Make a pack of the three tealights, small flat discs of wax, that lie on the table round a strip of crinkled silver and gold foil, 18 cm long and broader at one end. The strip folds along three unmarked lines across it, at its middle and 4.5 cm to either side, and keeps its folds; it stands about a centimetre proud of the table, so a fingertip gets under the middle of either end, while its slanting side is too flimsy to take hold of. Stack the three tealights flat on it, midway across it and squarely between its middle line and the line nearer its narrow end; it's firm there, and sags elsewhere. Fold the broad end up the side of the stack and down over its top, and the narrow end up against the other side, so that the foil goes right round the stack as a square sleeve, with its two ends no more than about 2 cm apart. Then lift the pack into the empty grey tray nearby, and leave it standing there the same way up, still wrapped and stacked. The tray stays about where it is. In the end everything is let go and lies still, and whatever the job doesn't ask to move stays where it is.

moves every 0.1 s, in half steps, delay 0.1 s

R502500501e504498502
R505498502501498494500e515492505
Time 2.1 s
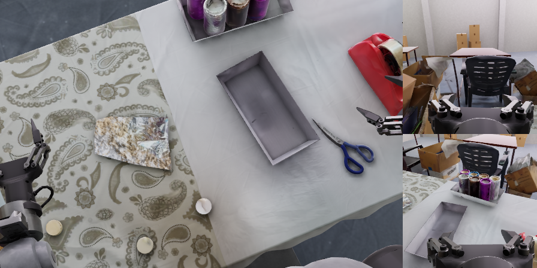C576 R583759334441558556568498573090e605740206 L404755319473525593596502527090e455755167

R514496504499494487500e531482509
R519494506500490480500e550472516
R522490510500486476500e563462521
R525488513499484469500e575450529
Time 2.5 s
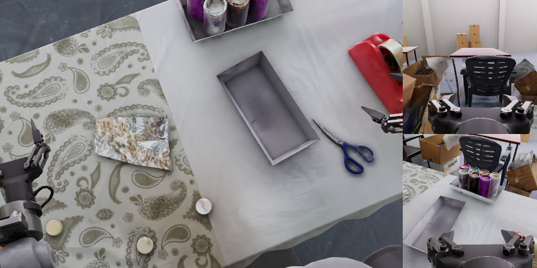C576 R586758335445564554565492576090e611736208 L404755319473525593596502527090e455755167

R525484518501480463500e582438536
R519482522500476461500e586428547
R514480524499472458500e588416559
R505478528500468456500e587406571
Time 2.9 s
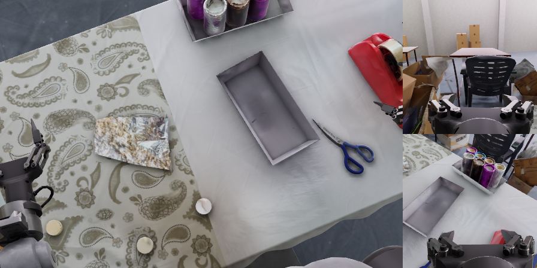C576 R590755338455577546550478584090e627724216 L404755319473525593596502527090e455755167

R495482531501464454500e579398583
R482484531500460452500e569392596
R465488530500456452500e558388611
R448494529499452453500e542388623
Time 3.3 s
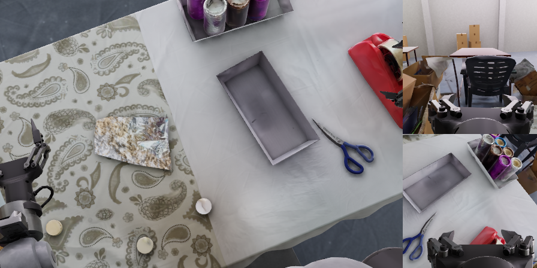C576 R589752344472589537519467593090e641705232 L404755319473525593596502527090e455755167

R433504523498448455500e523390635
R416514517497446457500e502396643
R401526506496442461500e482406649
R389538494495440463500e462420654
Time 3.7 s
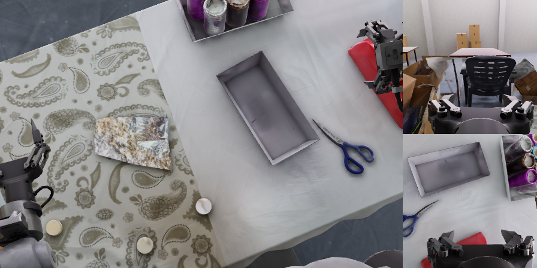C576 R576753349489595529476469592090e645684258 L404755319473525593596502527090e455755167

R380550480493440466500e443434654
R370558462493438471500e425450650
R365568444492438474500e409468641
R369572426488438477500e397482634
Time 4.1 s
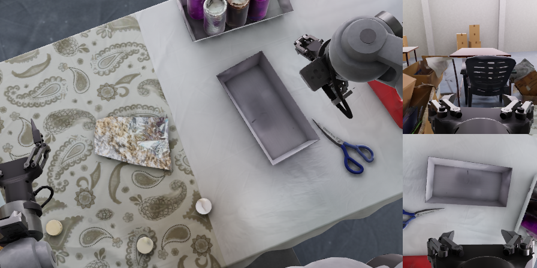C576 R552763345500597523436482574090e633672287 L404755319473525593596502527090e455755167

R369574411488438484500e387500621
R375574397489440486500e384514604
R384572383487444490500e379524591
R392568373486448492500e379534575
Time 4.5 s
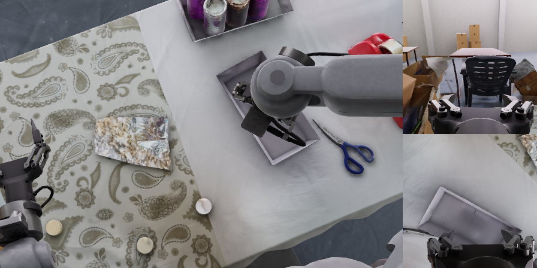C576 R527777328503599517410495543090e612672309 L404755319473525593596502527090e455755167

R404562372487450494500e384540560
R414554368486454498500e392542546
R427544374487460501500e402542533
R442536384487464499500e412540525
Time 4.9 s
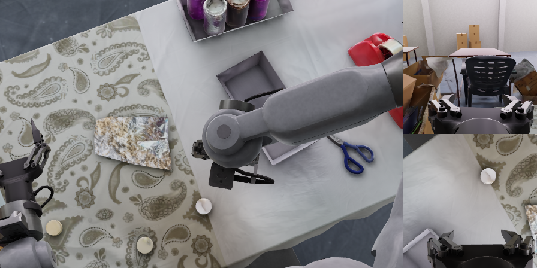C576 R509789304501600509401500512090e591679321 L404755319473525593596502527090e455755167

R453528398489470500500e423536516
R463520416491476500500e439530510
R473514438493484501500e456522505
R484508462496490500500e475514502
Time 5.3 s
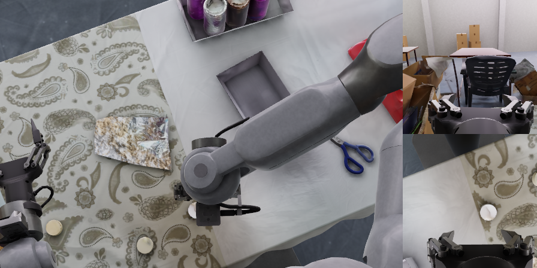C576 R501794285501600502400501494090e577686324 L404755319473525593596502527090e455755167

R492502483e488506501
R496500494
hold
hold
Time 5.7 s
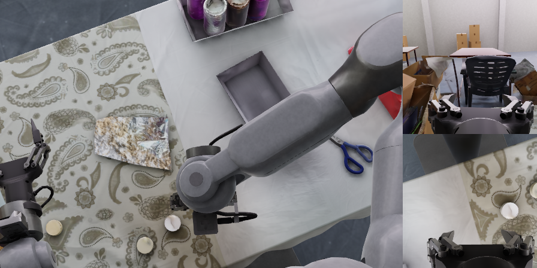C576 R499794282500600501400500491090e574687324 L404755319473525593596502527090e455755167

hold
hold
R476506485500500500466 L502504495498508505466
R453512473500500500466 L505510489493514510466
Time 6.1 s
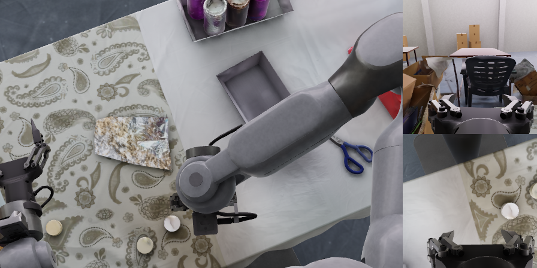C576 R498795282500600501400501491085e572688324 L404755319474525593597503526084e453754166

R429518458499498502476 L503522477487524518477
R417520450499498502493 L508530473485534524494e405456447
R437524459500498500492e413518494 L503538464482542531500e385438444
R462528472500498500492e440510493 L510542458480550535500
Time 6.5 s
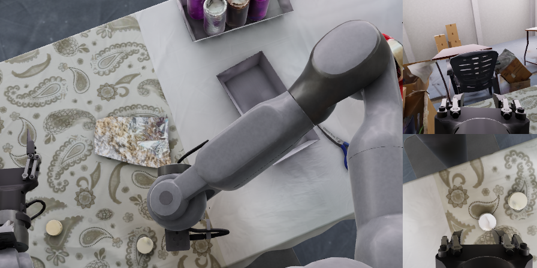C576 R485798274500600501400500491056e558693324 L407758315490530595598519504056e439747159

R487530490500500500495 L509546456477552538500
R497528497 L506546457477550538500
R504520500501500498473 L507542459479550537500
R502510501501500498473 L506538461479550537500
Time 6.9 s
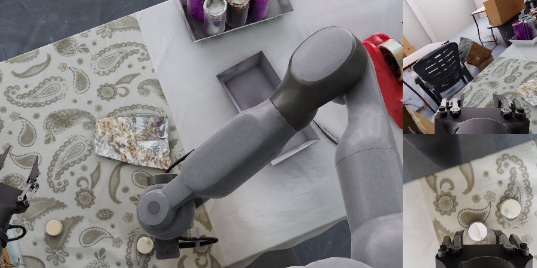C576 R482803272499600501400500491046e552695323 L410767306516545588583542463056e416732153

R500504500500500500481 L504538460479550537500
R502504501500500500489 L506536461479552537500
R499470506500500500488 L506536461479552537500
R495438511500500500488 L503534464479550537500
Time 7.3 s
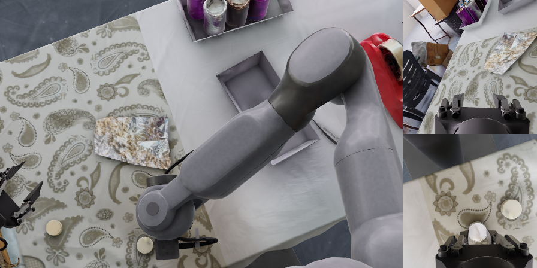C576 R482803272500600501400500490034e551695323 L413775296532564570548552430056e401719156

R462444560 L505534463479550537500
R438468606501502503490 L507532464481552538500
R428490632504508502490e486460507 L507532464481552538500
R429500630502508501490e472464503 L509532465480550535500
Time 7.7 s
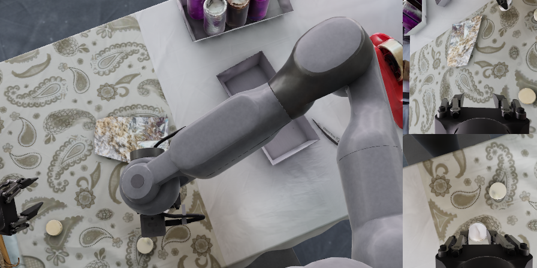C576 R475795284500600500401500490034e551689324 L414784287533583545502547412056e394715165

R430504629 L511530465480552535500
R431504627 L513530466482552536500
R436502610504506502490 L515530467482552536500
R441500594504506502490 L515530465480554535500
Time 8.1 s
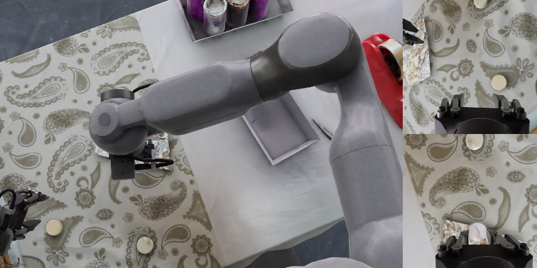C576 R461797309500600500400500492034e545686324 L415792278521596520458527413056e392717174

R460500561 L514524473484546530500e482488545
R473498541 L512520477487538525500e479478539
R487500514 L505512483490526517500
R494500504 L506508492496516509500
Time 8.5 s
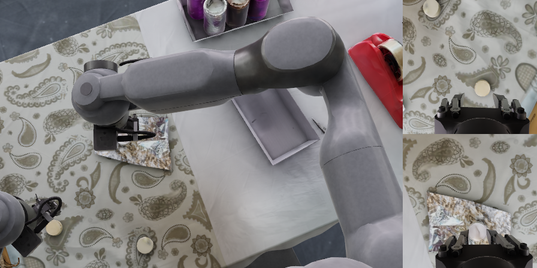C576 R454797320500600502400500494034e540686323 L417797271504600504430506429056e390716182

L502504495497512507500e486478516
Re494490499 L503504493497510507500e482472521
Re496490500 L501500498498506505500
R500496504
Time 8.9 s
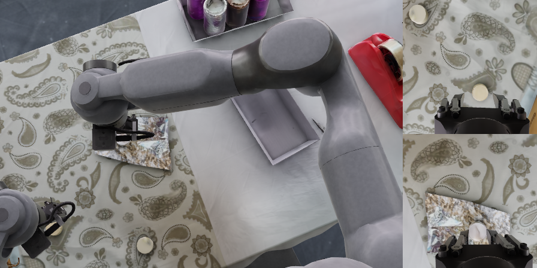C576 R454797320500600501400500494034e539685323 L417799269499600501424500435056e388714185

L498498504
hold
hold
hold
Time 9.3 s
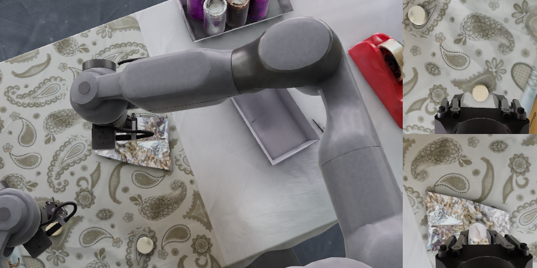C576 R454797320500600501400500494034e539685323 L418799269498600501423499436056e388713185

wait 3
R499508502
R500514504
R501518503 Le486476507
R501520498 Le483468510
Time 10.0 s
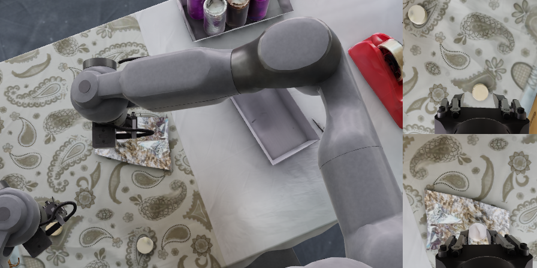C576 R454798321499600501400499494034e539685323 L418799270498600501424499436056e388713186

R502516496 L496498500
R502512496
R501508498498500499522
R501506498498500499522 L502504495e485468509
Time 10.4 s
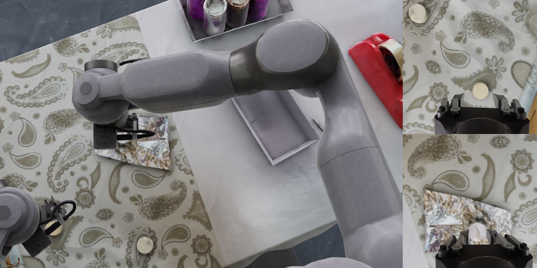C576 R454800321499600501400500494036e538686322 L417798270498600501423499436056e386710187

R501502498500500500518 L496516498e484468511
R500498496500500500505 L487526501
R502470490 L492530499500500500493
R503442488 L499526497500500500493
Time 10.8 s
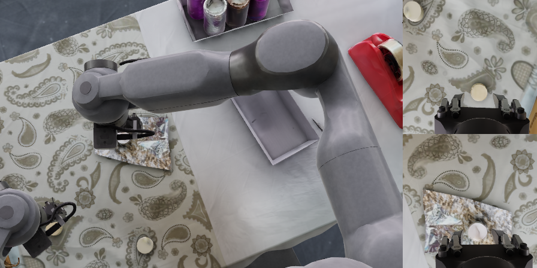C576 R454800321500600501400500494055e539686322 L416802270498600501423499436055e385707188

R508452447 L505520493498500499468
R519476408 L505514493499500497471e491484509
R529500375498494499500 L502506496501500498482e490478509
R531508376498494499500 L499504497500500500491
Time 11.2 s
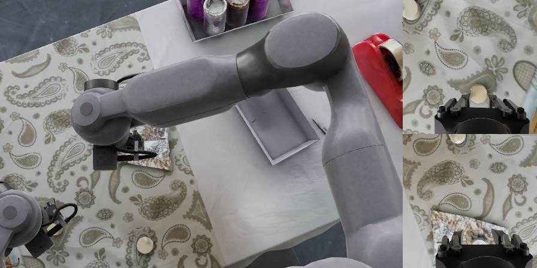C576 R456792307499600501400499494055e540683323 L416804270498600501423499436032e384707189

R533514377 L501472498500500500491
R530516373 L503440499500498500491
R528514372498494499500 L530436546502506501490
R528512372498494499500 L559450585502512501490
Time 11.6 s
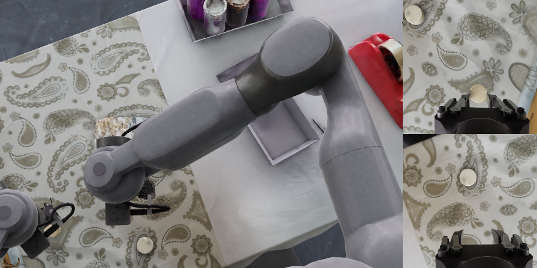C576 R462794284500600501400500494055e539686323 L417798270498600500423498436032e384705191

R524510392 L578476605503514499490e511508623
R518510410498494499500 L571496606503514499490e518496628
R513508442 L568504602500514500490
R509504460 L566504602499514502490
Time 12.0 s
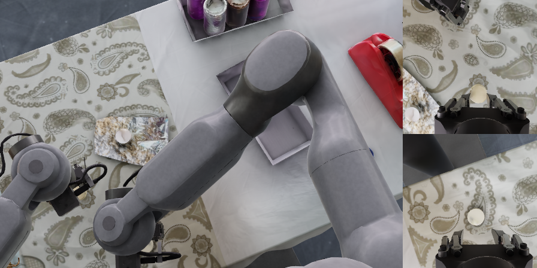C576 R466796265500600501400500491055e533690320 L433793291499600501417500445032e388708213

R504502482 L564504603501514503490
R501502492 L564504603501512503490e546470619
L550504585499510502490e539454605
Re505514498 L533500574500508504490
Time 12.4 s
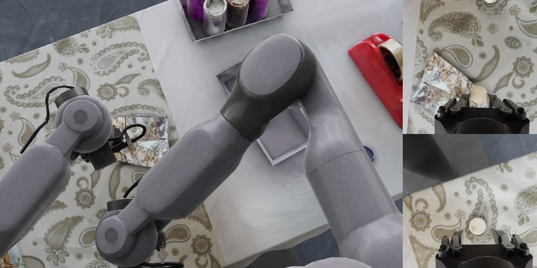C576 R467797261500600501400500490055e531691319 L450794311500600501411501455032e398709236

Re505516498 L514502548
L509502530501502503490e511458540
L493500516e498456525
L483496510
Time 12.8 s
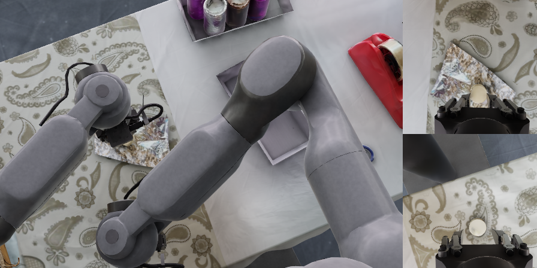C576 R467797261500600501400500490055e532692319 L456795319500600501409501458032e403705247

L486498502
L488500501
L488498501
L492498503
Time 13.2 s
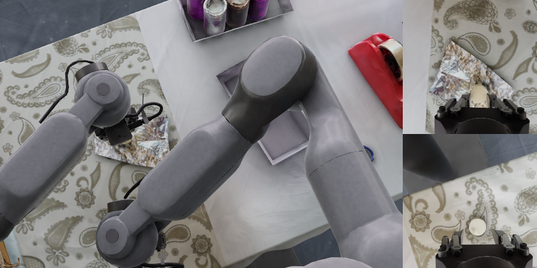C576 R467797261500600501400500490055e532693319 L455795320499600501409500458032e403703248

L497498503
hold
hold
hold
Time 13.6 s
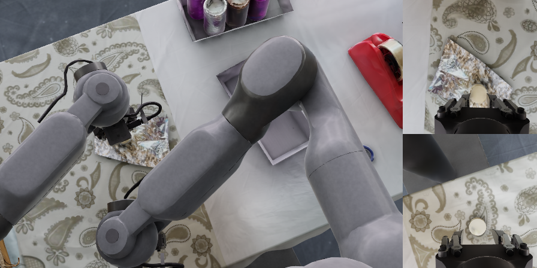C576 R467797261500600501400500490055e532693319 L454795320499600501409499458032e403702248

R498516499 L495508502
R499532497 L489514504
R502536496500500500494 L493518501e500478511
R502530495500498500494 L499520497e501474513
R501518498501498498468 L496512500
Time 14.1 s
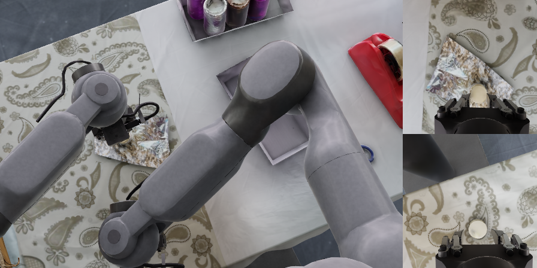C576 R467802261499600501400499491053e532696318 L453797320499600502410500457032e403700249

R501510498501500498471e502522495 L497508501
R499504497500500500481e506522496 L500506500500500500525
R498504495497500501489 L501504498500502500525e500480509
R501470498500500500489 L501500498500502500518e500474511
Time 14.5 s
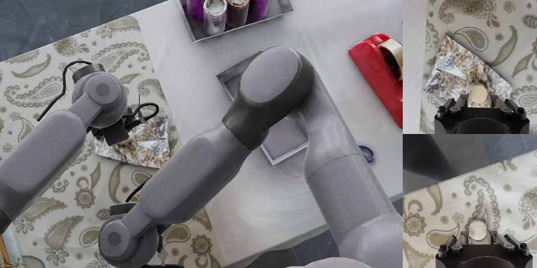C576 R467803261500600501400500490034e533698318 L453799321499600502410500457044e403698250

R503438499500500500489 L497494501
R486424542 L497468501502500496500
R475428585 L495446498502502490500
R470458622504506502490 L464460506514504469500
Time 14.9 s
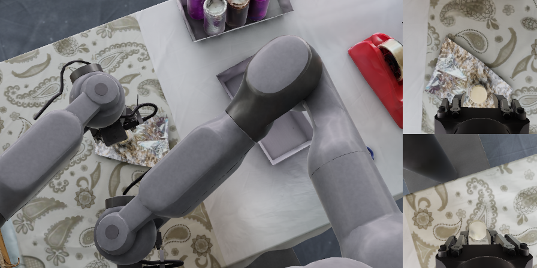C576 R467793264500600500401500489034e535693320 L452795320501600502409502458055e400695248

R466486636502506501490 L448490508523506449500e422494391
R471502640502506501490e523458512 L424518493522502446468e434510383
R470502642502508501490e513458510 L435528489521504444468
R472500643504506500490 L439530490519504447479
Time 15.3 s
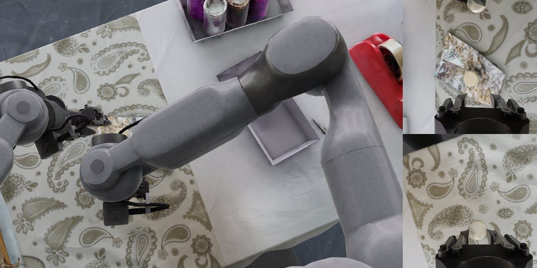C576 R460790288500600499400500490034e541685323 L443792323537591518415541466037e388692232

R471502640504506500490 L430528495518504449495
R477502617 L431520498517502457500e506464527
R479502598 L435518493513502466500e510490526
R483500563 L450514493507502484500
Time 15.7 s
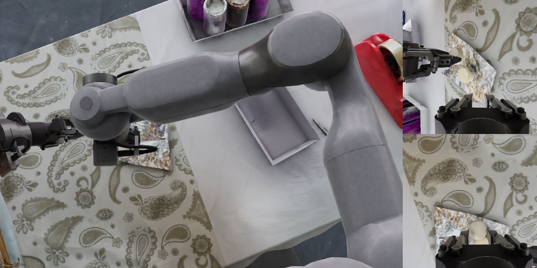C576 R456791314500600501400500493034e541682324 L437795323563573526432568474024e387687231

R485498539e486484498 L469512497
R489498515e487484499 Le506488516
R496496509 L505504498e504488515
hold
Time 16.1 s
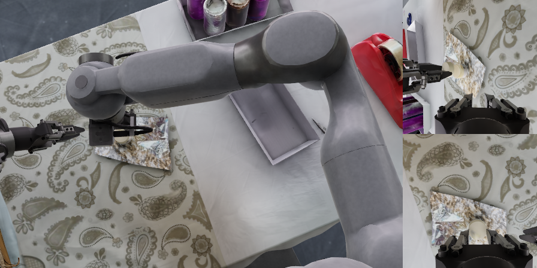C576 R454791321500600501400500494034e540681323 L432796322566570527435572476024e388686233

hold
L501504498
L500504496
L501502498
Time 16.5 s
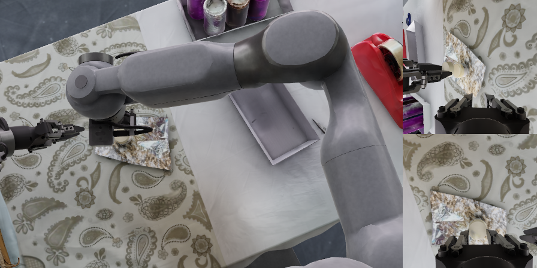C576 R454790321500600501400500494034e540681323 L432796323566570527434571476024e388685234

L502500501
hold
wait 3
R500508504
R500514509
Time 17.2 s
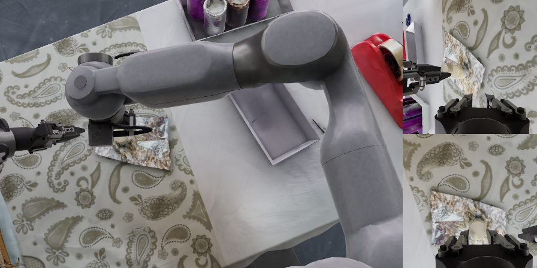C576 R454790321500600501400500493034e539681323 L432796322566570527434571476024e388685234

R501518507
R503522499 Le508476521
R502518496 Le510470526
R503512497 L495502496
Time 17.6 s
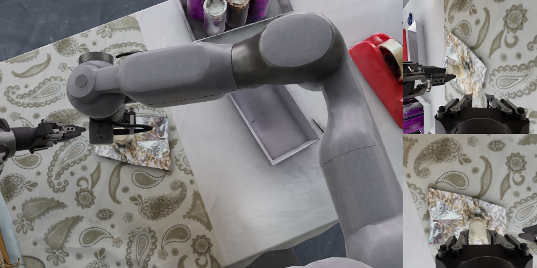C576 R453793322500600502400500493034e539682323 L432796323566570527435572476024e389683236

R503508499498502499523
R503506499498502499523
R501502498500500500517 Le514474528
R500498496500500500505 Le517470531
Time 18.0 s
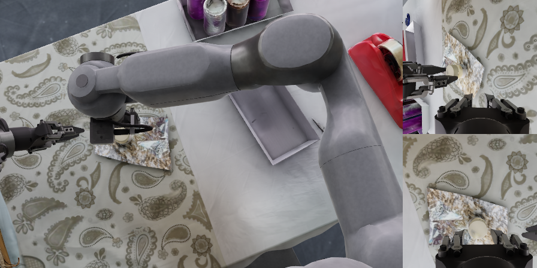C576 R454794322500600501400500494053e539682323 L432796322566570527434572476024e389682237

R508468497499500508500 L496500498
R516440498499502517500
R544454509501506542522
R568484510499508565522 Le515478526
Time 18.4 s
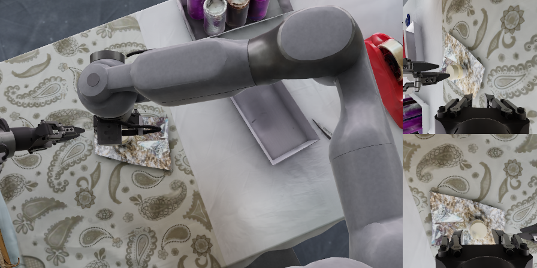C576 R454787320488599501401488493059e550680324 L432797322566570527434571476024e391679240

R603512504494510567515 L516518503e522490534
R610524503495512566500 L527542499
R610532498494512563500 L519534496
R608536498494512563500 L506518492
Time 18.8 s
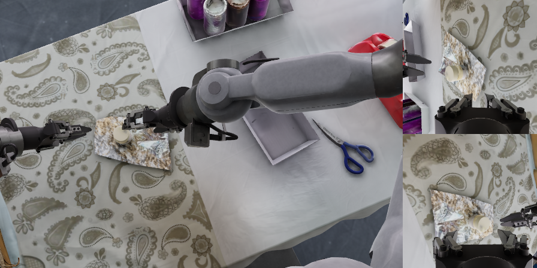C576 R466785321439579502421439496077e593685319 L436800323566570527434571477024e393679244

R581556501495510537500 L497504501
R550576500495506511500 L497504501e514488522
R513540501 L498504499e514488522
R504518495 L495502498
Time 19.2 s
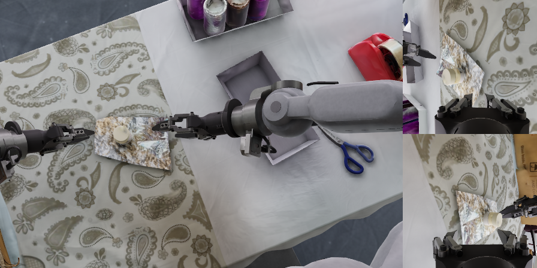C576 R477794322421561503439421500077e610691309 L436802322566570527434571476024e394679246

R502504496 L496496505
L498498504
hold
hold
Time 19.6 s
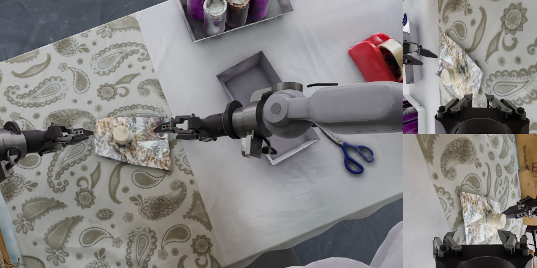C576 R478795321421561503439421501077e609692309 L436802322566570527434571476024e395678246

hold
hold
hold
hold
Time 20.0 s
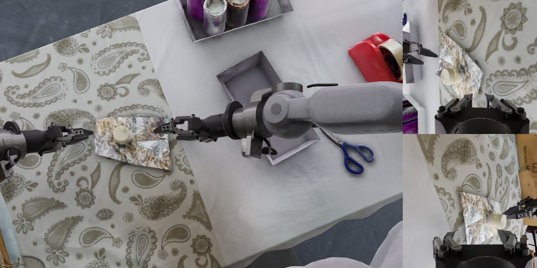C576 R478795321421562503438421501077e609692309 L436802322566570527434571476024e395678247

R497504501 L504504500
R496510500 L509508500
R487508501 L519508497
R480504500 L527508494
R470500500 L534504493e511490516
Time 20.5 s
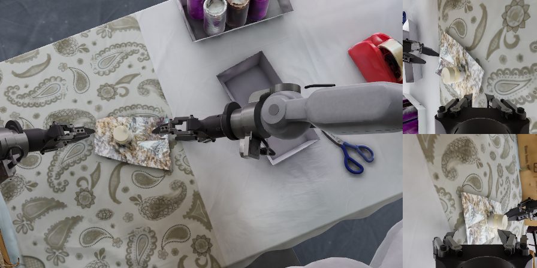C576 R476797321421561503438421501077e608693310 L437802323566570528434571476024e396678248

R464498502 L536500494e512486516
R460498502 L523484493
R457498503 L511472494
R455496502 L514466498
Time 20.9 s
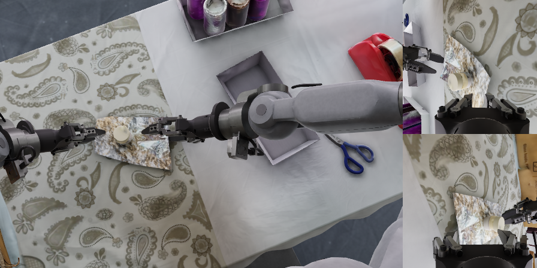C576 R470797321421562503438421501077e603695312 L443800323566570527434571476024e397675249

R456494500 L522468495
R464492502 L529474493
R471492502 L530480496e508474508
R482482505 L528490495e510482511
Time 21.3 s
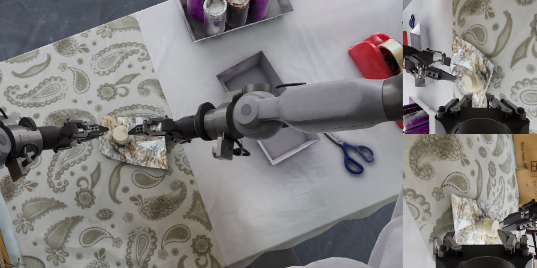C576 R463797321421562502438421501077e598696314 L446794323566570528434571476024e396669248

R489472506 L523498493
R487464505 L512502492
R486462507 L504500495
R482464507 L470480498
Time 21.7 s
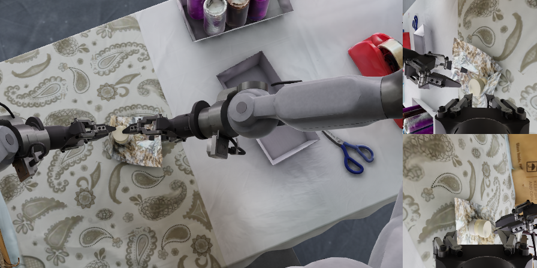C576 R461792320422562502438421501077e598695315 L450793322566570527434572476024e397667249

R477468507 L439460499
R473476506 L401458506
R470480504 L383468507e490490487
R473486501 L400484504e499500497
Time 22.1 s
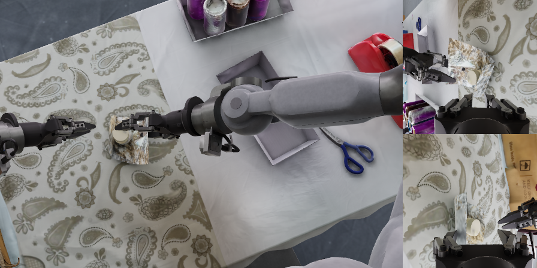C576 R457788321421562503438421501077e596694316 L437786322567569526435572476024e395664246

R479488504 L422496503
R489478504 L464500502
R498466505 L487506499
R493458506 L502510490e514496517
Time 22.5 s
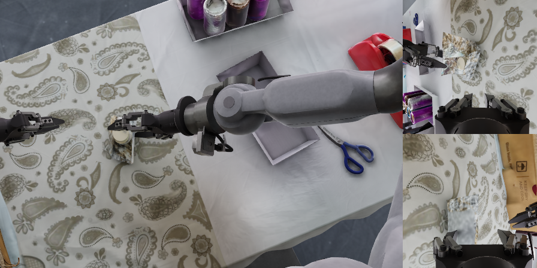C576 R454785321421562502438421501077e595694317 L424783324566570528434571477024e395663246

R490458509 L504508491e519494522
R477466507 L499506493
R470476509
R466496502
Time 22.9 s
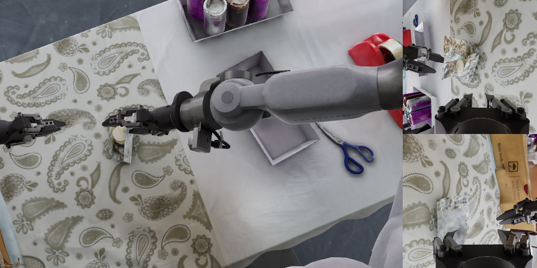C576 R452779321421562503438421501077e594692317 L424784323566570527434571476024e397663249

R468510503 Le519492522
R478520501 Le522490525
R487526501
R494522499
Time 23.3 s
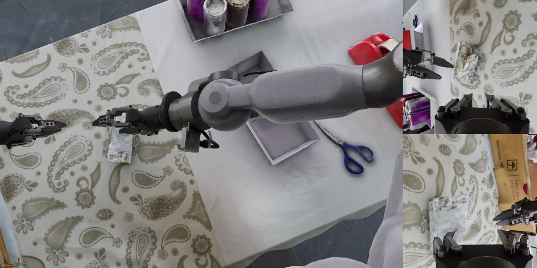C576 R447781322421561503439421501077e590694319 L424785323566570527434571476024e399662251

R498520499
R498510499
Le521492522
R501488498 Le523492523
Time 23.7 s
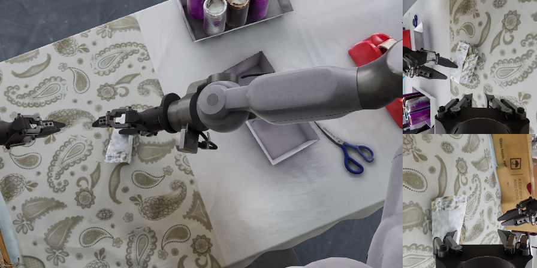C576 R446784322421561503439421501077e588695319 L424784323566570527434572476024e399662251

R500474500 L499502497
R505472502499502482500
R510474507501502463500
R500476504501498452500
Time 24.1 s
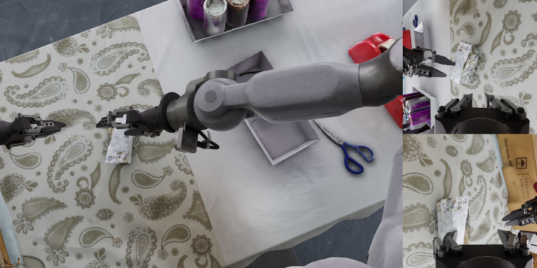C576 R449784322429570503430429503077e586692320 L424785322566570527434571476024e401661253

R497488501500496445500 Le515496515
R495496502501496444500 Le515496515
R495500502502498442500
R494504499502498446500
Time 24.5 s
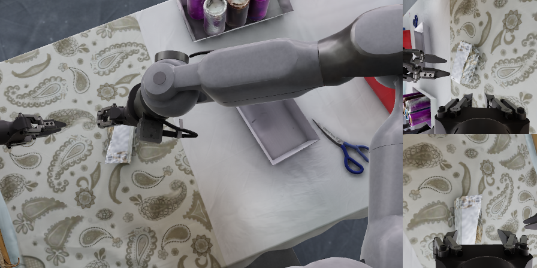C576 R453784322465594501406465503077e567683325 L424785323566570527434571476024e403660255

R495508498501496448500
R495508498501496463500
R489502500502498477500
R496500498501500487500
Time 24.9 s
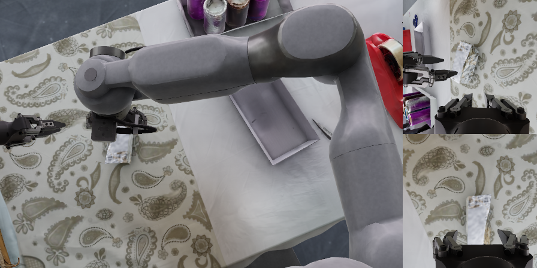C576 R454787321496600501400496502077e544678325 L424785322566570527434571476024e403660255

R493498501
hold
hold
hold
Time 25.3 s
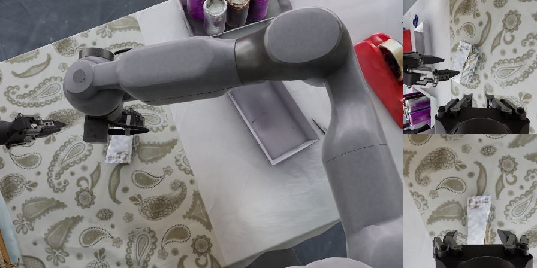C576 R453787321500600501400500502077e540679324 L424785323566570527434571476024e403660255

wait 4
R496522500500504500500
R493544501500508500500
R497560497
R501564494
R502558495498498499486
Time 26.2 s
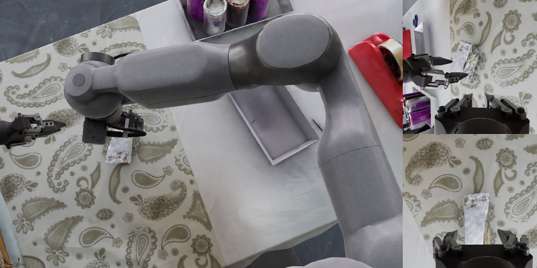C576 R452794322500600502400500506077e538682323 L424785323566570527434571476024e403660255

R502552495498498499486
R502532496500500500460
R501516494500500500464
R500506496500500500475
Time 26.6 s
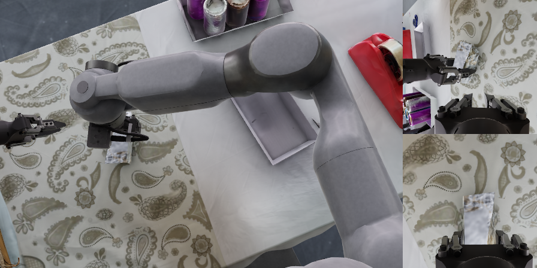C576 R453802322500600501400500506049e536687322 L424785323566570527434571476024e403660255

R500504496498500499489
R500504496498500499489
R500504496500498500489
R500472496
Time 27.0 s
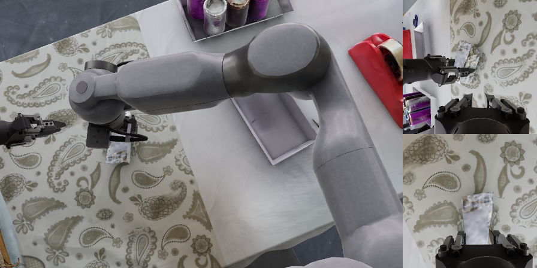C576 R452802322500600501400500506042e536686322 L424785323566570527434571476024e403660255

R502442496
R530424511499496502490
R559424524501490503490
R602456532502486501490
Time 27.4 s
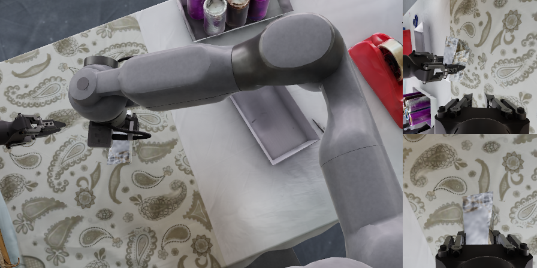C576 R456792321500600501400500502042e542681324 L424785323566570527434571476024e403660255

R622482535502482501490
R640498534500482500490
R642498535500482500490
R642498535500482500490
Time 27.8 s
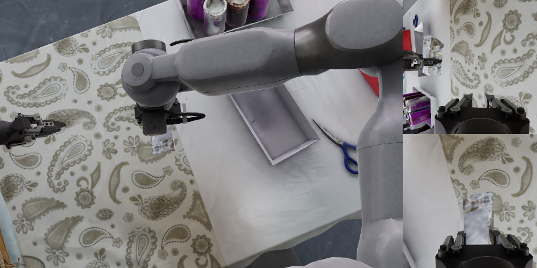C576 R480789326500600501401500487042e564675326 L424785323566570527434571476024e403660255

R640500534500482500490
R639500533500484500490
R638500530500484500490
R636500530500484500490
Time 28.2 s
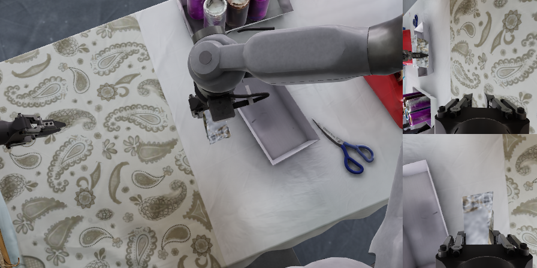C576 R507790332499600501404500471042e588671322 L424785323566570527434571476024e403660255

R634500529500484500490
R608498524500490500490
R584498518500494500490
R552498512e534486478
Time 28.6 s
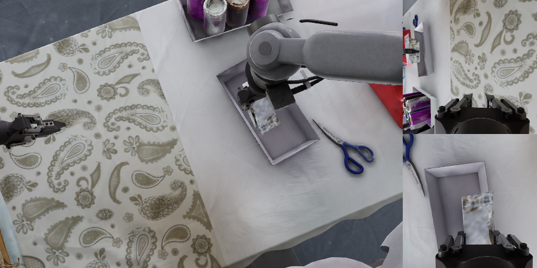C576 R530790336500600501409500459042e607670313 L424785323566570527434571476024e403660255

R534498508500498500490e519484487
R516496507
R505496504
hold
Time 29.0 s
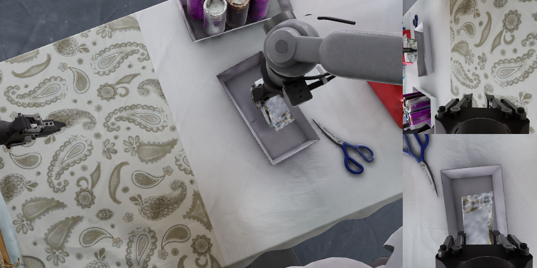C576 R536790338500600501409500457042e611668311 L424784323566570527434571476024e403660255

hold
R502520501
R500542500500498500490
R503550497
R502546496
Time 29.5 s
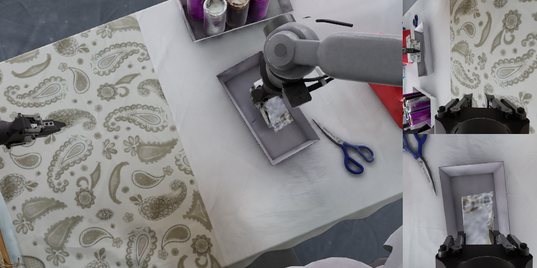C576 R536795338499600501410500457042e610669311 L424784323566570527434571476024e403660255

R501532498e479496513
R502522496e482490512
R501510503
R498504505
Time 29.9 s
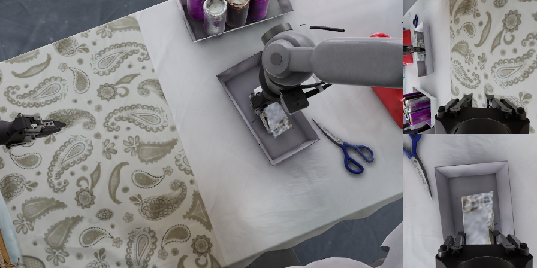C576 R536801337500600500410500457042e607670313 L424784323566570527434571476024e403660255

R498502504502500501523
R499502502500500500523
R500500500500500500517e489484506
Re486480507
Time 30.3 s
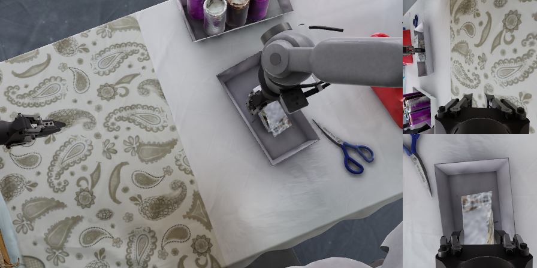C576 R536801337499600501410500457062e606669314 L424784323566570527434571476024e403660255

R500468504
R497442501
R496416505
R498404505
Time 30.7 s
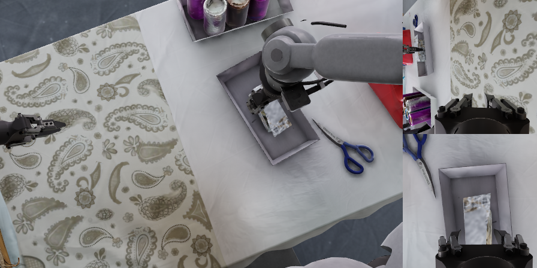C576 R537794337501600500410501456063e607665313 L424784323566570527434571476024e403660255

R494420508e516454483
R495444507e505458489
R501474503
R500492500
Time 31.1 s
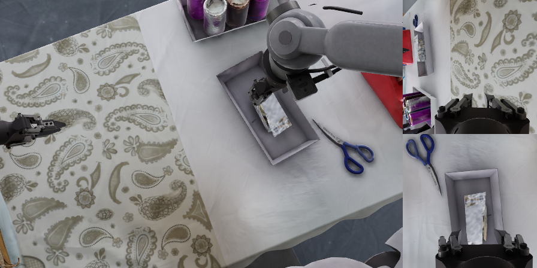C576 R536780338499600501410500457063e611659310 L424784323566570527434571476024e403660255

hold
hold
hold
hold
hold
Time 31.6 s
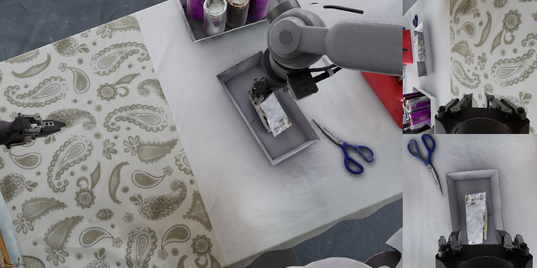C576 R536780338500600501410500456063e611658309 L424784323566570527434571476024e403660255

hold
hold
hold
hold
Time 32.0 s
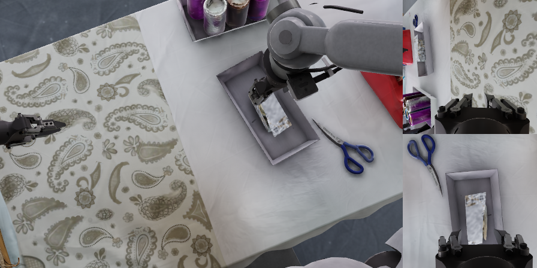C576 R536780338500600501410500457063e610657309 L424784323566570527434571476024e403660255

hold
hold
hold
hold
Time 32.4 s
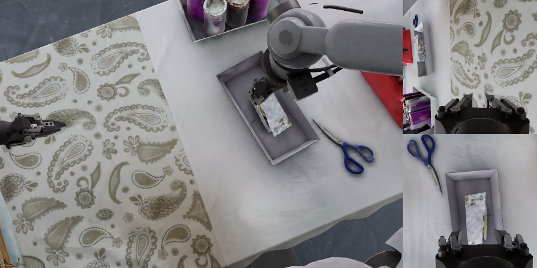C576 R536780338500600501410500457063e610657309 L424784323566570527434571476024e403660255

hold
hold
hold
hold
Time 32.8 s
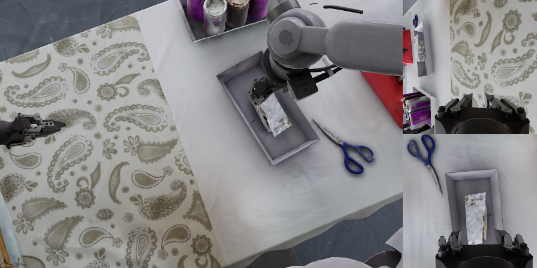C576 R536780338500600501410500457063e610657309 L424784323566570527434571476024e403660255

hold
hold
hold
hold
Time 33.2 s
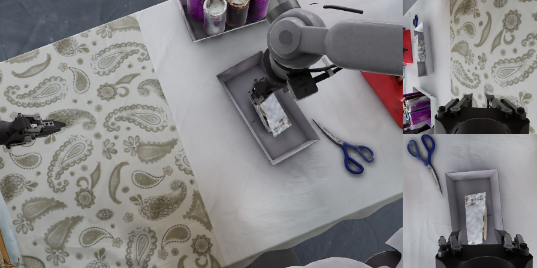C576 R536780338500600501410500457063e610657309 L424784323566570527434571476024e403660255

done
